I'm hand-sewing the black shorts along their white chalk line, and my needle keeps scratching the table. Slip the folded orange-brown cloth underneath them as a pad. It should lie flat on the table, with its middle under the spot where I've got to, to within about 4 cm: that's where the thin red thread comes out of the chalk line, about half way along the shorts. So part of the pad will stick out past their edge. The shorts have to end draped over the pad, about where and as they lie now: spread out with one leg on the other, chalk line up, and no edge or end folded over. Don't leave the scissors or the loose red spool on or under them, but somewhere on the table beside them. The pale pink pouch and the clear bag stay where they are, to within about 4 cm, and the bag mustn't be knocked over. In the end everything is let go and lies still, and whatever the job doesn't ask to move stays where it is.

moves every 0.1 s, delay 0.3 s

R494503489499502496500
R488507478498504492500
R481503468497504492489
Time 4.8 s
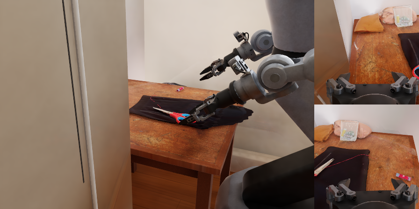C522 R545596557418555513515500599090e691525544 L521597454426559532541501591090e650522391

R481504468497504492489e474529490
R480504467496505492492e470530492
R480505467496504491491
R480505466496504491493
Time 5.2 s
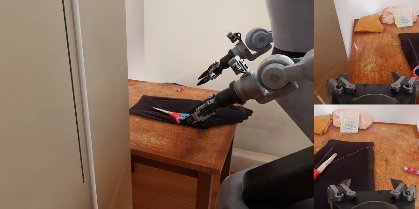C522 R542600549426565516521500598084e685533539 L521597454426559532541501591090e650522391

R481507467497505491495
R488504479500500495500e460518549
R487503478499500495492e460516525
R487508475498503491492
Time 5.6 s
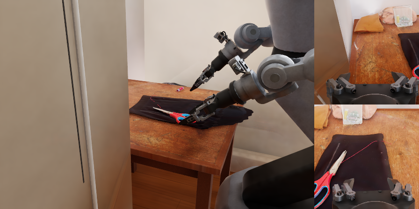C522 R535603536437576517530503595073e670545540 L521597454426559532541501591090e650522391

R479507466497503491495
R487504480499502495500e461513504
R488504482499502495493e466510495
R489507480499503492493
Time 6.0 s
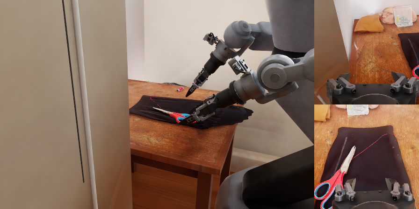C522 R530605526447583517533502594066e652553550 L521597454426559532541501591090e650522391

R486506475498503493495
R489506482498503494500e469506490
R493505489499502496500e475503504
R493502492500501497495
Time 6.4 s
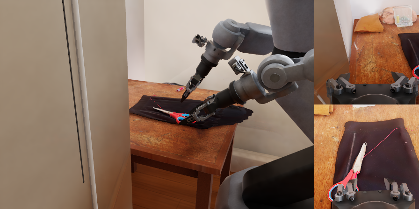C522 R525607517456588517537501593060e637558545 L521597454426559532541501591090e650522391

R496503491500501497495
R495502491499501497500e480500507
R496503494e478499516
R494501498501501499500
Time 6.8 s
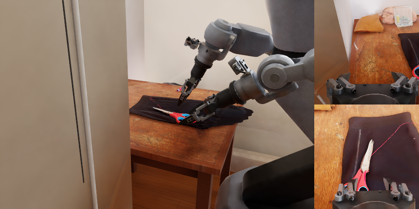C522 R522609512462591517540500592056e628560543 L521597454426559532541501591090e650522391

R498503495500501498500
R497502492499501497500e494501487
R497502495e498502484
R499502498e499501493
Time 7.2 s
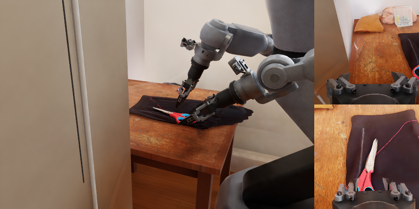C522 R521609509465592516541500591054e622560544 L521597454426559532541501591090e650522391

R501502502
hold
hold
hold
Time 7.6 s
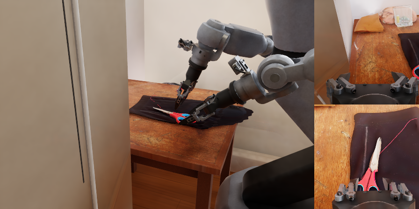C522 R520610507467593516542500591054e621560539 L521597454426559532541501591090e650522391

R498506501
R496512502
R495516503e486497522
R494516504e483496528
R493515505
R495515502
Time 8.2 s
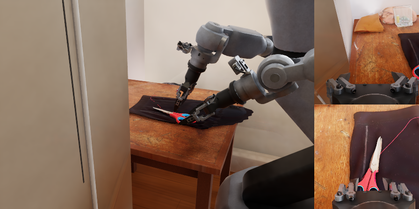C522 R519613507467593515542500591054e620560540 L521597454426559532541501591090e650522391

R498509502500500500460e490497513
R499503502501500500460e491497512
R498499501501499500460
R500500499500500500475
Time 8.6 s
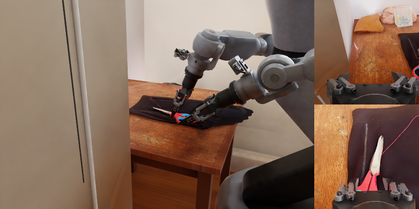C522 R517619508467593515542500591049e616559547 L521597454426559532541501591090e650522391

R500500499500500500475
R500500499500500500475
R500491501500498500490
R499482502500497500490
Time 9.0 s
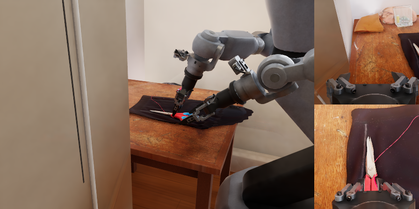C522 R516619509467593516542499591026e614559550 L521597454426559532541501591090e650522391

R496476504500497501490e486494521
R496476504500497501490e482491527
R496484505
R498493500
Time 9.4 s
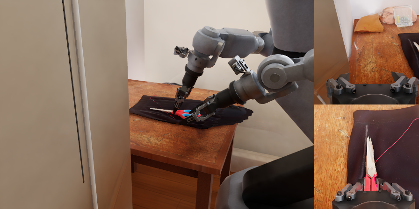C522 R517615509467593515540499592026e613558551 L521597454426559532541501591090e650522391

hold
hold
hold
R496499513
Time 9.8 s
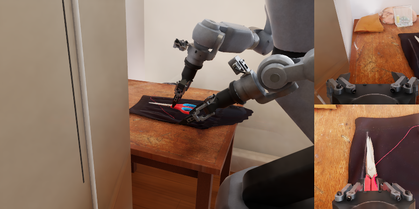C522 R516610510466593515538499593026e609556558 L521597454426559532541501591090e650522391

R491499526
R487497536e490486535
R487497535e487482539
R485496537
R491498522
R491499524e491484526
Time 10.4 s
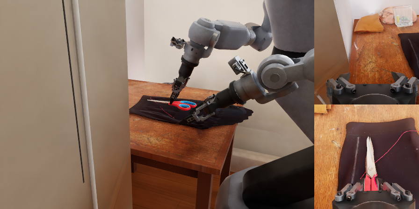C522 R513610520467593514538499593026e607553566 L521597454426559532541501591090e650522391

R490499529e489478533
R486497542502502500490
R491499524
R491499523e493481522
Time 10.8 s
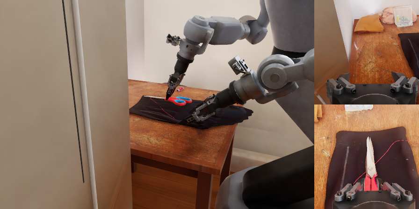C522 R509609530466593514537500593026e604547576 L521597454426559532541501591090e650522391

R489500529e492475529
R486499541
R492500525
R492500524e496482517
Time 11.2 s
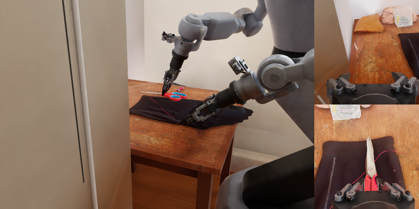C522 R505609541467593514539500592026e602540586 L521597454426559532541501591090e650522391

R489500529e495477521
R486500541
R492501526
R492502524
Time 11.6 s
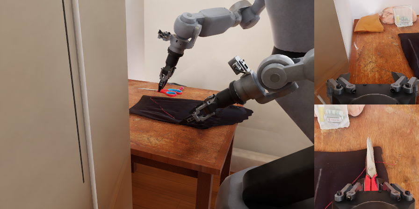C522 R502609553467593514538500592026e600533593 L521597454426559532541501591090e650522391

R489502529e496481514
R488501540500502501490e495476517
R492500529
R493502525
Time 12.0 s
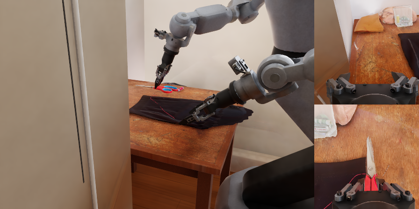C522 R498610564467593514538500592026e600528598 L521597454426559532541501591090e650522391

R490503528
R488503540e492482510
R491501528e491481509
R492501527
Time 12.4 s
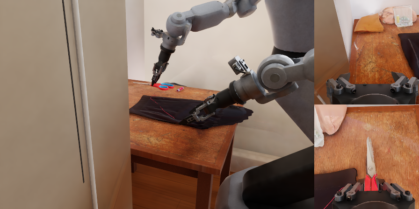C522 R494610575466593514539500592026e599521602 L521597454426559532541501591090e650522391

R490503529
R489504539501502499490
R492502528e490485505
R491504525e489484505
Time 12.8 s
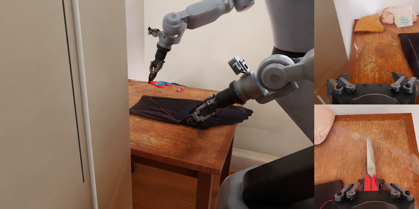C522 R490611586466593514539500592026e596516605 L521597454426559532541501591090e650522391

R490507530
R493507530
R496510517
R496515508e489494499
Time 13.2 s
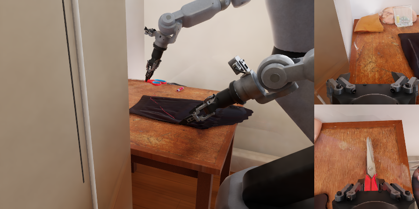C522 R486613597467593514540500592026e593511606 L521597454426559532541501591090e650522391

R498519505e488494498
R499518505
R499510502500500500525
R500504501500500500525
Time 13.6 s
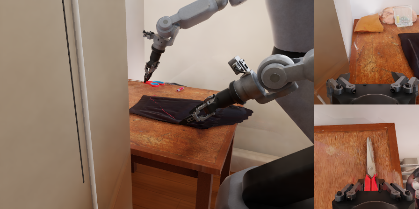C522 R484618604467593515541500591026e590510606 L521597454426559532541501591090e650522391

R500501501500500500521
R500501501500500500506
hold
hold
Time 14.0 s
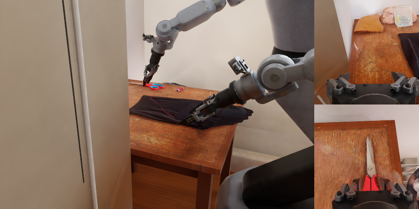C522 R484621605467593515540499591046e588510605 L521597454426559532541501591090e650522391

hold
R500489500
R500478499
R498470500
R497469498e502478511
R498481498e499482507
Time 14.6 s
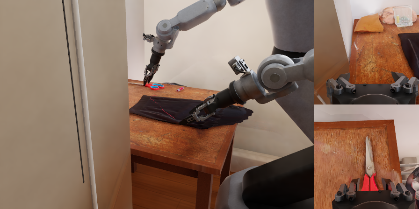C522 R485619605468593515541499591049e588509606 L521597454426559532541501591090e650522391

R499493500
hold
hold
hold
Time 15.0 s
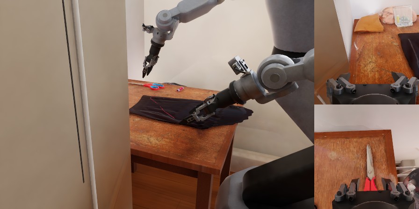C522 R484610605467593515540500591049e589503609 L521597454426559532541501591090e650522391

hold
R504498488501499501500 L489500509500499499500
R508496474501498502500 L479500517
R509497466499496501500 L471497524500498499490e471532506
R508497469499496501500 L471500523499498498490e466532505
R508497474500497502500e501494503 L470498526500499499492
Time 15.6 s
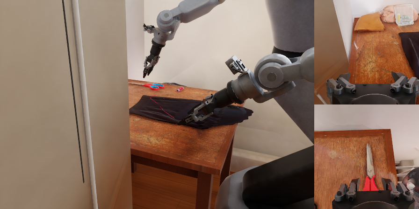C522 R485609603466593516540499592049e590503609 L518597456427560532540501592090e648525392

R506499481e498492502 L480499517
R506497482 L480500516500499499493e472519503
R505495480501498501500 L475503517499498498493e464523504
R507496472501496501500 L468500523500499499495
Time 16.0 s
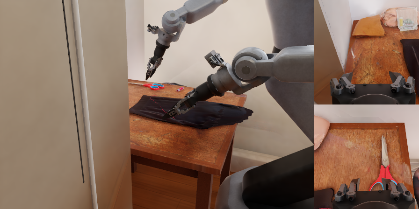C522 R488608591463592514536500593049e592502610 L507597465427562529538501593080e636537396

R506499481 L479501516
R506499481500498501495 L478501514500498499493e469515505
R506497478500498502495 L474504516499498497493e460517507
R508497472500497501500 L467501521499499498495
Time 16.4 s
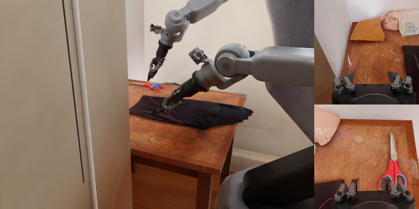C522 R491607583462591514534499594049e592502611 L497597472428564527536500593073e624546399

R506498482 L477501513
R505498480500497501500 L478502513500499499500
R506498477500497502500 L473505514499498498500
R508498472500497501500 L465503516498498499500e442504498
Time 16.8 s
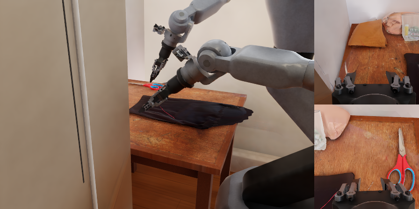C522 R493606575460591514532499595045e593502610 L487598478429566525533500594067e610552403

R506499480 L477503512e459500497
R505498479500497501500 L476502511499500499500
R507497477500497501500 L472505512499499498500
R508497471500497501500 L465504513499498498500
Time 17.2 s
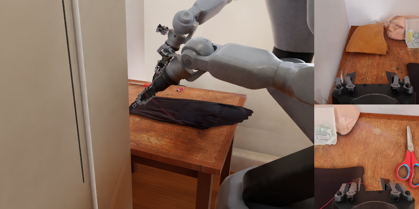C522 R496605567458590513529499596045e592504610 L477599483430568522530499595067e593554403

R505498479 L477504509e467497505
R506498479500497501494 L476504508499499499500
R506497478500497502494 L470506509499498499500
R508497471500497501500 L465506511499497498500e461493515
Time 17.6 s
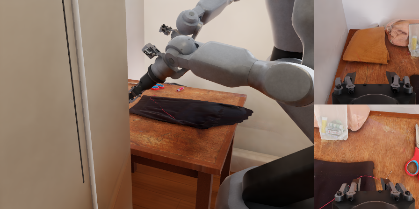C522 R498604559457589512526499596045e591505609 L466601488432570521528499596066e579554407

R506499480 L477505508e466491503
R505498479500497501500e500510495 L474503505499499499500
R506498480e501511495 L473507507499499498500
R506498475499497501500 L472505507
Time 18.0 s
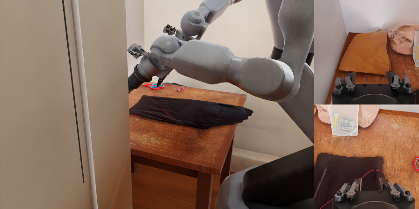C522 R501603550455589512523499597039e590507607 L455602492433571519525499597066e567553412

R503497481 L478505506499499499500e470487504
R503498489 L486504503e473486497
R503498488500499501500 L487501500498499500500
R503498488 L489503502
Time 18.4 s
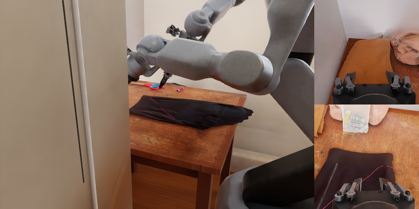C522 R503602543454588510521499598039e589510605 L445604495434573517524499597066e557550416

R503499487500498501500 L490503503e482489500
R502499490 L491502502500499499500e480486496
R503500491 L490501499
R502499491 L492501501
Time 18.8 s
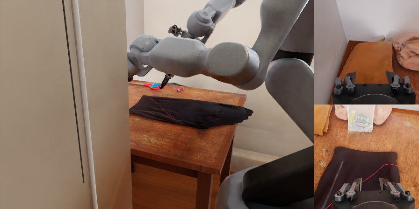C522 R504601539453587510520499598039e588512604 L440605496434574516523499597066e549546417

R502499491500498500500 L493502502
R502499492 L493502502e484488498
R501499495 L496501501e486489496
R500499497 L497500497
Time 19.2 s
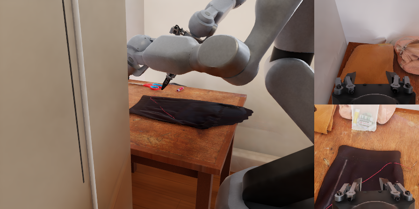C522 R505601536452587510519499598039e587513603 L436606497435574515522499598066e544543416

hold
hold
hold
hold
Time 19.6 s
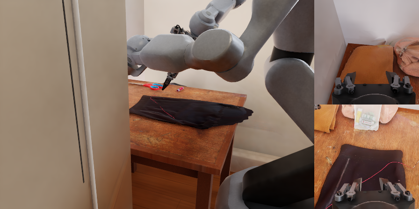C522 R506601535452587509518499598039e587513603 L435606497435574515522499598066e540540416

hold
L495507500
L490515500
L488521500
L488523499e488493510
L492521499e489493508
L495519498
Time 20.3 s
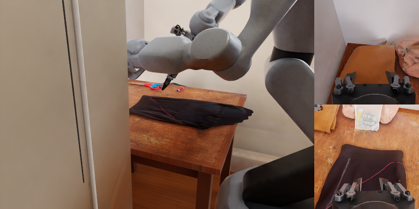C522 R505601534452587509518499598039e587513603 L432610498434574516522499598066e539539417

L500514499499500499460
L504510498499500498460
L505509497499500498460
L505510494498500498462
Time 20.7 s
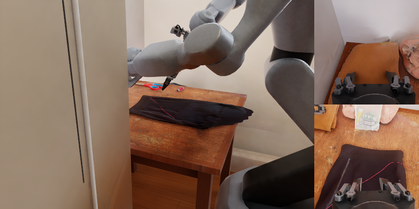C522 R505601534452587509518499598039e587513603 L428615498433573516522499598061e536538421

L504508495499500499469
L504507495499500499469
L504507496499500499469
L509497494
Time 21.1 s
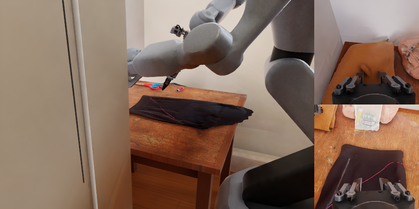C522 R505601534452587509518499598039e587513603 L428616499434573516522499598031e536538421

L513486492
L514478495
L511471501
L505479504e497494489
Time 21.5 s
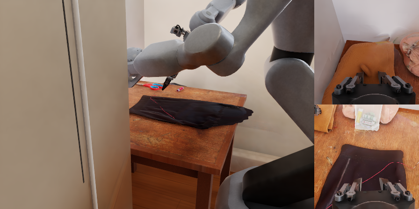C522 R505601534452587509518499598039e587513603 L431616497435574514522500598031e536538419

L500490505e495494495
L498495503
L499495503
L498495503
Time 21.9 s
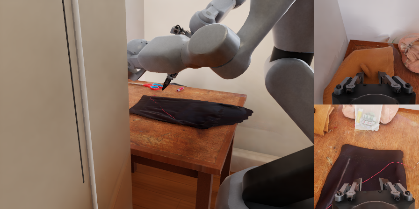C522 R505601534452587509518499598039e587513603 L435609495435575515522500598031e538537414

L498495503
L499496502
L499497502
hold
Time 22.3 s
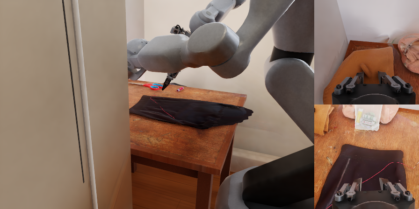C522 R505601534452587509518499598039e587513603 L435609495435575515522500598031e537537413

hold
hold
hold
L512500497500501499490
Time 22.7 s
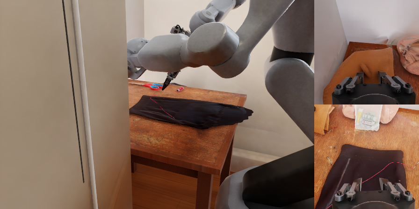C522 R505601534452587509518499598039e587513603 L434608496435574515522500598031e537537413

L524500494501503499490
L534501493501505499490
L538501493501506499490
L532500497501505499490e507493473
L533501496501505499490e506491473
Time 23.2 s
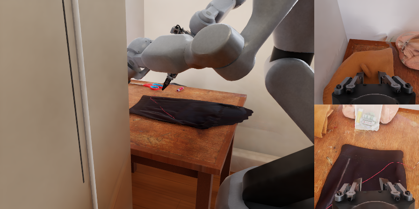C522 R505601534452587509518499598039e587513603 L440608494435574517524499597030e539537408

L535500494501506500490
L532501494501505499490
R503503491500501500500 L533503494501505499490
R507506481500503500500 L534501493502505499490
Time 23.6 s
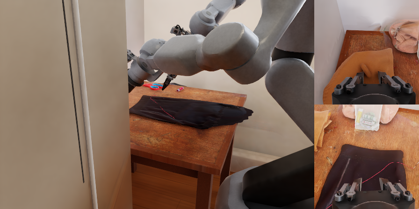C522 R505601534452587509518499598039e586513603 L452607491437574522531497595030e544535397

R508507479 L532503492501504499490
R509509477499502498500 L531502493501507498490
R510510473499504498500 L532501492502509498490e506481473
R510510472499504498500 L527502489501508499490e505481475
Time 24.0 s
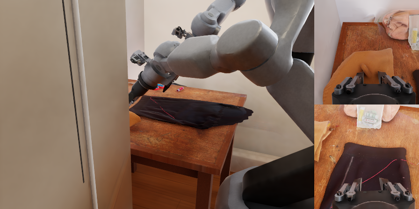C522 R507602530452587510520499598039e584516600 L465608487439575527536495593030e549532387

R511511473500504498500 L529504491501510498490
R511511471500504498500 L531503491502513497490
R511511472499503498500 L526503488501511497490
R509510476500503499500 L524503488501510498490
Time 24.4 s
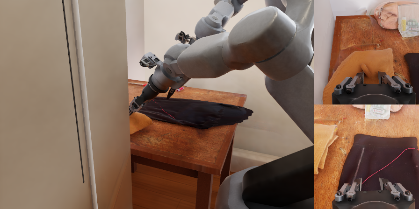C522 R511605519455588512525500597039e580522592 L476608484444575536547492588030e552525377

R508510478500503499500 L524503491502511498490
R509509478499503498500 L522505489501509498490
R506507485500503499500 L517503491501507498490
R503504492 L512502496501504498490
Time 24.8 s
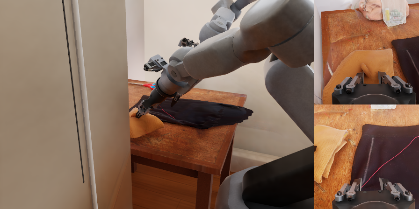C522 R515609507457589513529500596039e576529583 L486608480453575547561488579030e554517369

R503504494e490496494 L509502495500503499490
R503504494500502499500e488495494 L511502496500504499490
R502503492 L511503495500504499490
R501503494 L510502497501503499490
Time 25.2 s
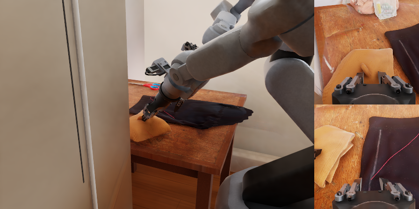C522 R518611501458590514532500595039e574532577 L491609476459575552567486573030e555512365

R502504495 L509502497501503499490
R502503495500502499500e491497494 L509503496500503499490
R503503495e489495494 L508503496500503499490
R500502497 L508502497
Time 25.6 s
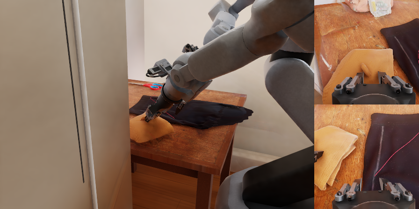C522 R519612498459590514533500595039e571531575 L494609475462575554570485570030e556510363

R500502500 L505502497
L504502499
L503501500
L503501500
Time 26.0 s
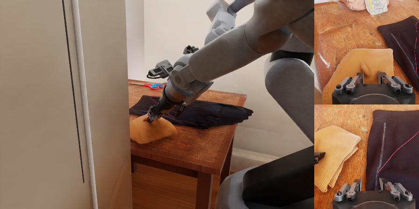C522 R520613496460590515534500594039e569531573 L496609474464575556572485567030e557508362

L503501500
L502502500
L502501500
hold
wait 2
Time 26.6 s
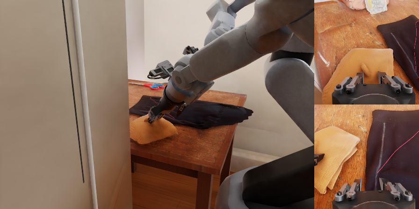C522 R520613496460590515534500594039e569531573 L497609473464575556572484567030e557508362

hold
R500505500
R499511500
R499514500
R500514500
R499514500e496499497
R499514500e496498497
R499508501501500500461
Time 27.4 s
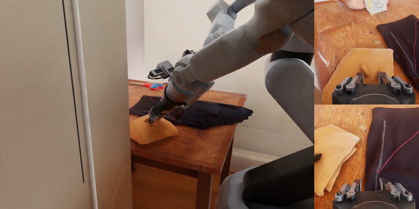C522 R519617496460590515534500594039e569531572 L497609473465575556572484567030e557508362

R500503501501500500461
R501502499500499500474
R502502501500500500491
R502502501500500500491
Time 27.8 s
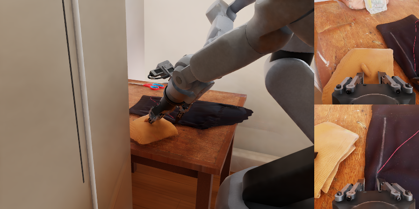C522 R518620496460590515535499594018e568531571 L497609473465575556572484567030e557508362

R502502501500500500491
R502491502
R503481504500499500491
R501470504
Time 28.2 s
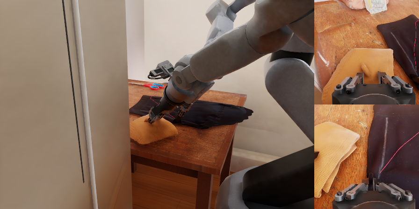C522 R518621496459590515534500594010e568531571 L497609473465575556572484567030e557508362

R501466505500498500491
R502465508
R503465510499498501491
R503470510e493475518
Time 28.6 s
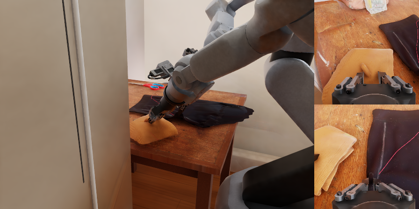C522 R520613499460590516534498594010e568528575 L497609473465575556572484567030e557508362

R503474509e490473516
R500484505
R499493501
R500498499
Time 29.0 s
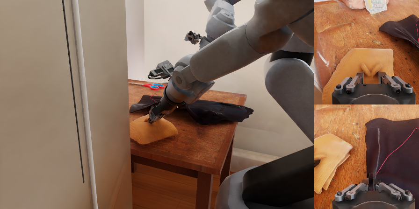C522 R522601503460591515532499595010e566521581 L497609473465575556572484567030e557508362

R500498499
hold
hold
hold
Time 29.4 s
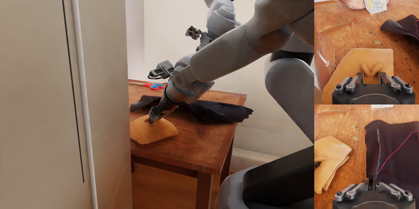C522 R522599504460590514532499595010e565518583 L497609473465575556572484567030e557508362

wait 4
L508501507500505500490
L516501514500510500490
L522501521500513500490
L523500524500515500490
L523500525500514500490
L518500524500511500490
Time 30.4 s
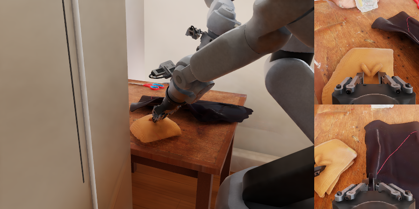C522 R522598504460590514532499595010e565518583 L501610477470575559579484560030e556508362

L517501523500509500490
L514501523500507500490
L513501522500505500490
L512500523501505500490
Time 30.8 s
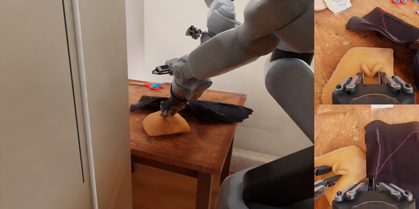C522 R522598504460590514532499595010e565518583 L511610486482575563588484544030e553511366

L512502522500506500490
L511505521500506500490
L506510514500503502490
L502515507499501504490
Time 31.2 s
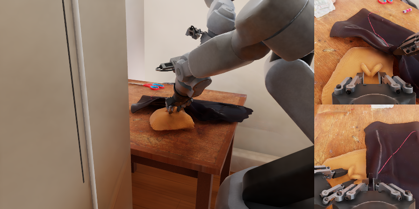C522 R522598504459590514532499595010e565518583 L516611495487575565592484537030e551516370

L501511501499500502530
L501505500500500500530
L499502499500499500525
L499503497499499500510
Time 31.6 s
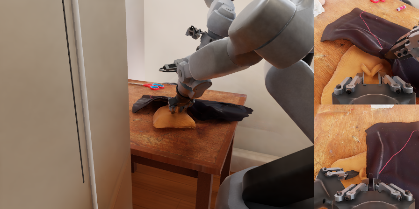C522 R522598504459590514532499595010e565518583 L519614500487575565594488533032e550519373

L500505496498500500506
L500505496498500499505
L499503497
L499502498
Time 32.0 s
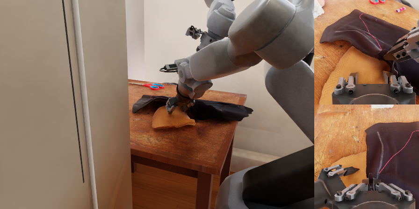C522 R522598504460590514532499595010e565518583 L519614501487574566594488533056e550520374

L499502499
L499501499
L501492492
L502482486
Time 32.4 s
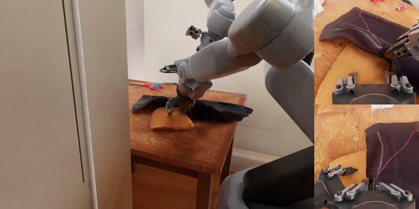C522 R522598504460590514532499595010e565518583 L519615500487575565594487533059e550520373

L503475485
L504472488
L504481495
L502491502
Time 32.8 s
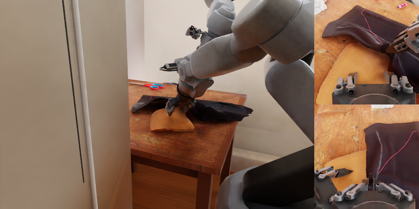C522 R522598504460590514532499595010e565518583 L519612495487576564593488534059e550516370

L502495505
L501496504
L501496504
L501496504
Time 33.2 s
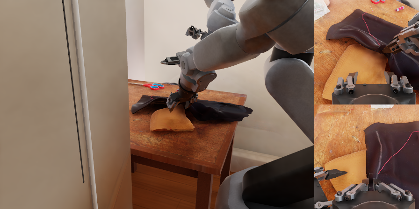C522 R522598504460590514532499595010e565518583 L520607492487576564593488534059e552512367

L501497503
L501498502
L500499501
hold
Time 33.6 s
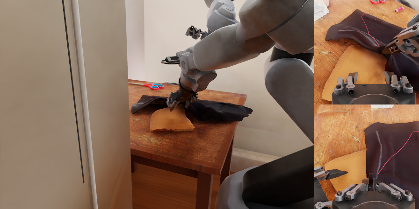C522 R522598504460590514532499595010e565518583 L520606493487576564593487533059e552512367

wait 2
L492507498500504505500
L484514497499509510500
L483522493498508508500
L486523494498506506500
L491524495498503503500
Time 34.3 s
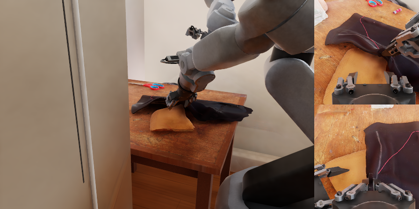C522 R522598504459590514532499595010e565518583 L518607493487574566596492528059e551512367

L496523497
L498515497499500500474
L500509495499499500474
L500508494498499500482
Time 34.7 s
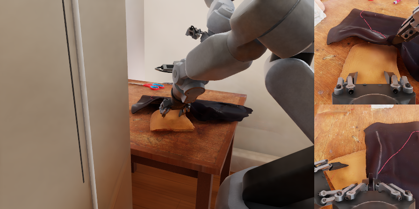C522 R522598504459590514532499595010e565518583 L514614493486574566598500521059e549514370

L500508493498499500495
L499508492
L499508492
L499508492
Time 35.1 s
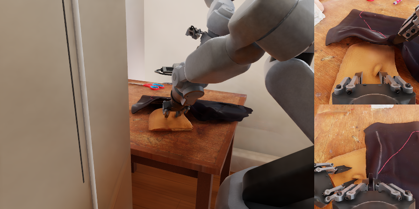C522 R522598504459590514532499595010e565518583 L514615494486573567598499521036e549516371

L501505497498503500500
L502502502498507500500
L502502507498508500500
L503501511498509500500
L504503511499509499500
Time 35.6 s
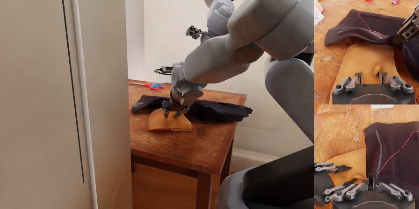C522 R522598504459590514532499595010e565518583 L514615494488573567598500518035e548516372

L503505511499508499500
L502506505499504500535
L502505500499501500535
L502505496499500500525
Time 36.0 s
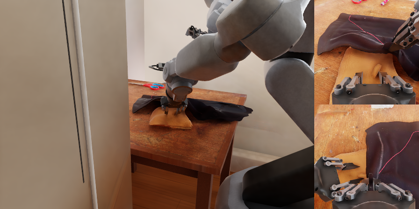C522 R522598504459590514532499595010e565518583 L515615499497574567600500505035e544516375

L502505496499500500507
L502504496
L502504496
L501503497
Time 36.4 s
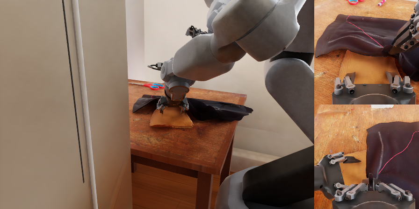C522 R522598504459590514532499595010e565518583 L515615501498574567600500503068e543517377

L500502498
L500494499
L500486499
L500479499
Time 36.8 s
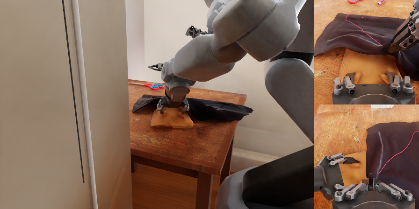C522 R522598504459590514532499595010e565518583 L515616500498574567600500503069e543517377

L499475499
L498476494
L498478491e507490487
L498486495e506496493
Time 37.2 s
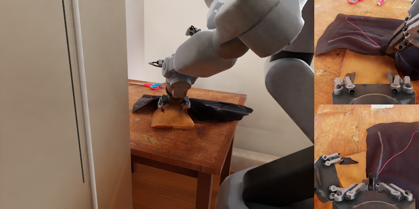C522 R522598504459590514532499595010e565518583 L516612498498575566600499503069e544514374

L499493501
L500496503
L500496503
L500496503
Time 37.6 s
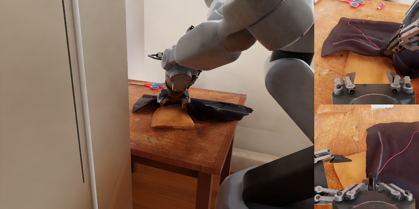C522 R522598504459590514532499595009e565518583 L515606495498575566600500503069e545511371

L499497502
L499498501
hold
hold
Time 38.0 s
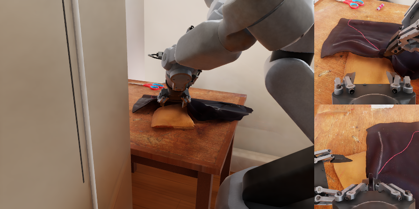C522 R522598504459590514532499595009e565518583 L515606495498575567600500503069e546511370

L501496491
L502493481
R498504495e488490495 L502491471
R496508490e483490489 L504489468
R495508491 L503491473
R496510492 L504491473
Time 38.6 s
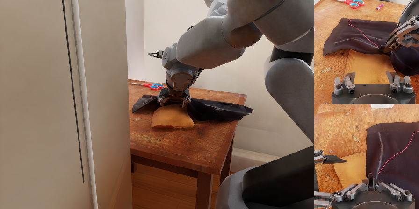C522 R522599504460590514532499595009e564518582 L515603490498574567600500503069e547507367

R496512492 L505490473
R497511492500501500492e488495488 L503492473
R498507495e487490491 L502495485
R497507497 L502496488
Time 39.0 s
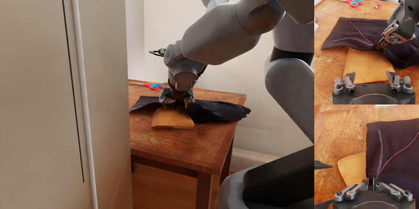C522 R520602500459590514532499595009e560516578 L517599478498574567600500503069e552499360

R497511498 L502495488
R499512497500501500492 L501496486
R499509497e494498493 L501497490
R500508498e493496493 L501499495
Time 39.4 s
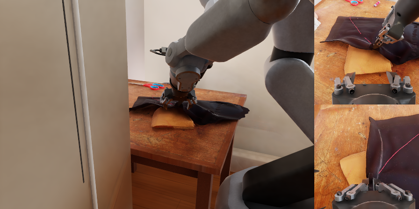C522 R519605498460590514533499595009e557515575 L517597471498574567600500503069e555493357

R499507500
R499508500
R500508500501501500492
R500508500
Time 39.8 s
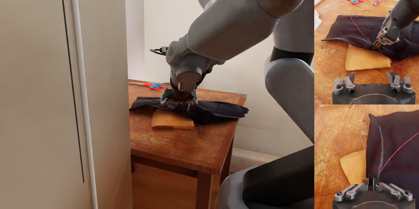C522 R519609497459590514533500594009e555515573 L517596468498575567600500503069e557490355

R501506500
R501503500
Re497496499
Re497496499
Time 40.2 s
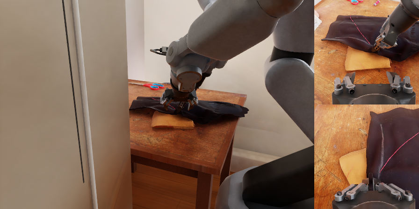C522 R518611496460590515534499594009e555516572 L518596468498574567600500503069e557490355

hold
hold
hold
R500501501500500500528
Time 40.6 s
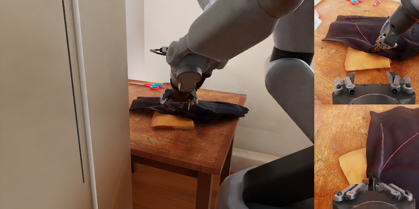C522 R519612496460590516534499594009e555515571 L518596468498574567600500503069e557490355

R500501500500500500528
R500500501500500500522
R500500501500500500506
hold
hold
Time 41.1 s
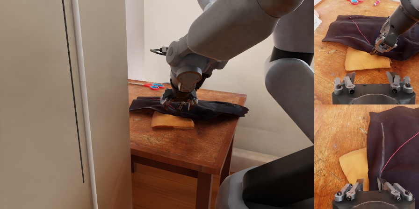C522 R519612496459590515534499594033e555515571 L518596468498574567600500503069e557490355

hold
R501491501500499500500
R502482501500498500500
R503474503500496501505
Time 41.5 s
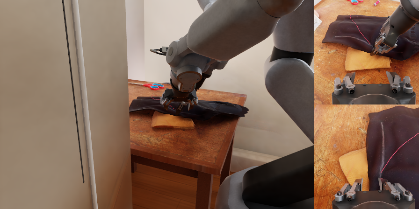C522 R519612496459590515534499594036e555515571 L518596468498574567600500503069e557490355

R503469506500495502505
R504466514500495502516
R505465519500495502514
R505472519500497501516e502470522
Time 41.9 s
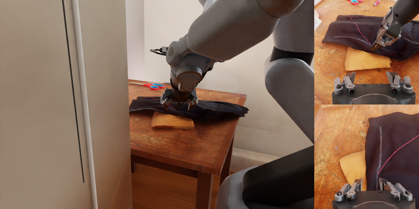C522 R520605498458590514531499595038e554510575 L518596468498574567600500503069e557490355

R504478513500497501509e499471515
R501488506500498501505
R501496501
hold
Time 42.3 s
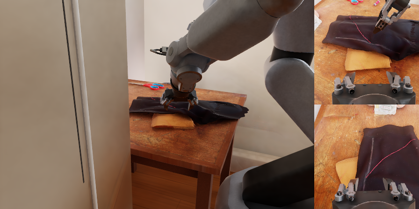C522 R521593506456589513526499597057e555501583 L518596468498574567600500503069e557490355

hold
hold
hold
hold
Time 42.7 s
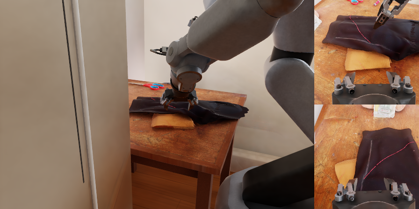C522 R521591507455589512525499597060e555498585 L518596468498574567600500503069e557490355

hold
hold
hold
hold
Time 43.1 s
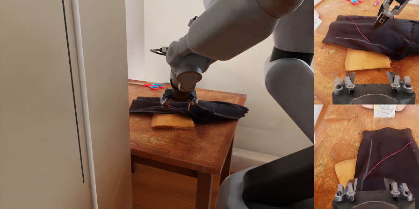C522 R521591507456589512525499597060e555498585 L518596468498574567600500503069e557490355

hold
hold
hold
hold
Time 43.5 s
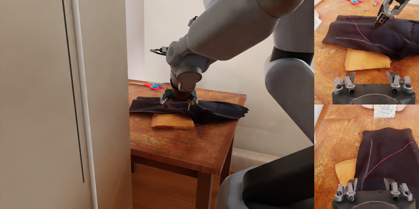C522 R521591507455589512525499597060e555498585 L518596468498574567600500503069e557490355

hold
hold
hold
hold
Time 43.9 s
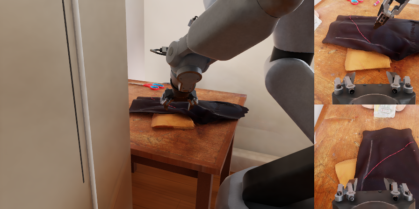C522 R521591507455589512525499597060e555498585 L518596468498574567600500503069e557490355

done
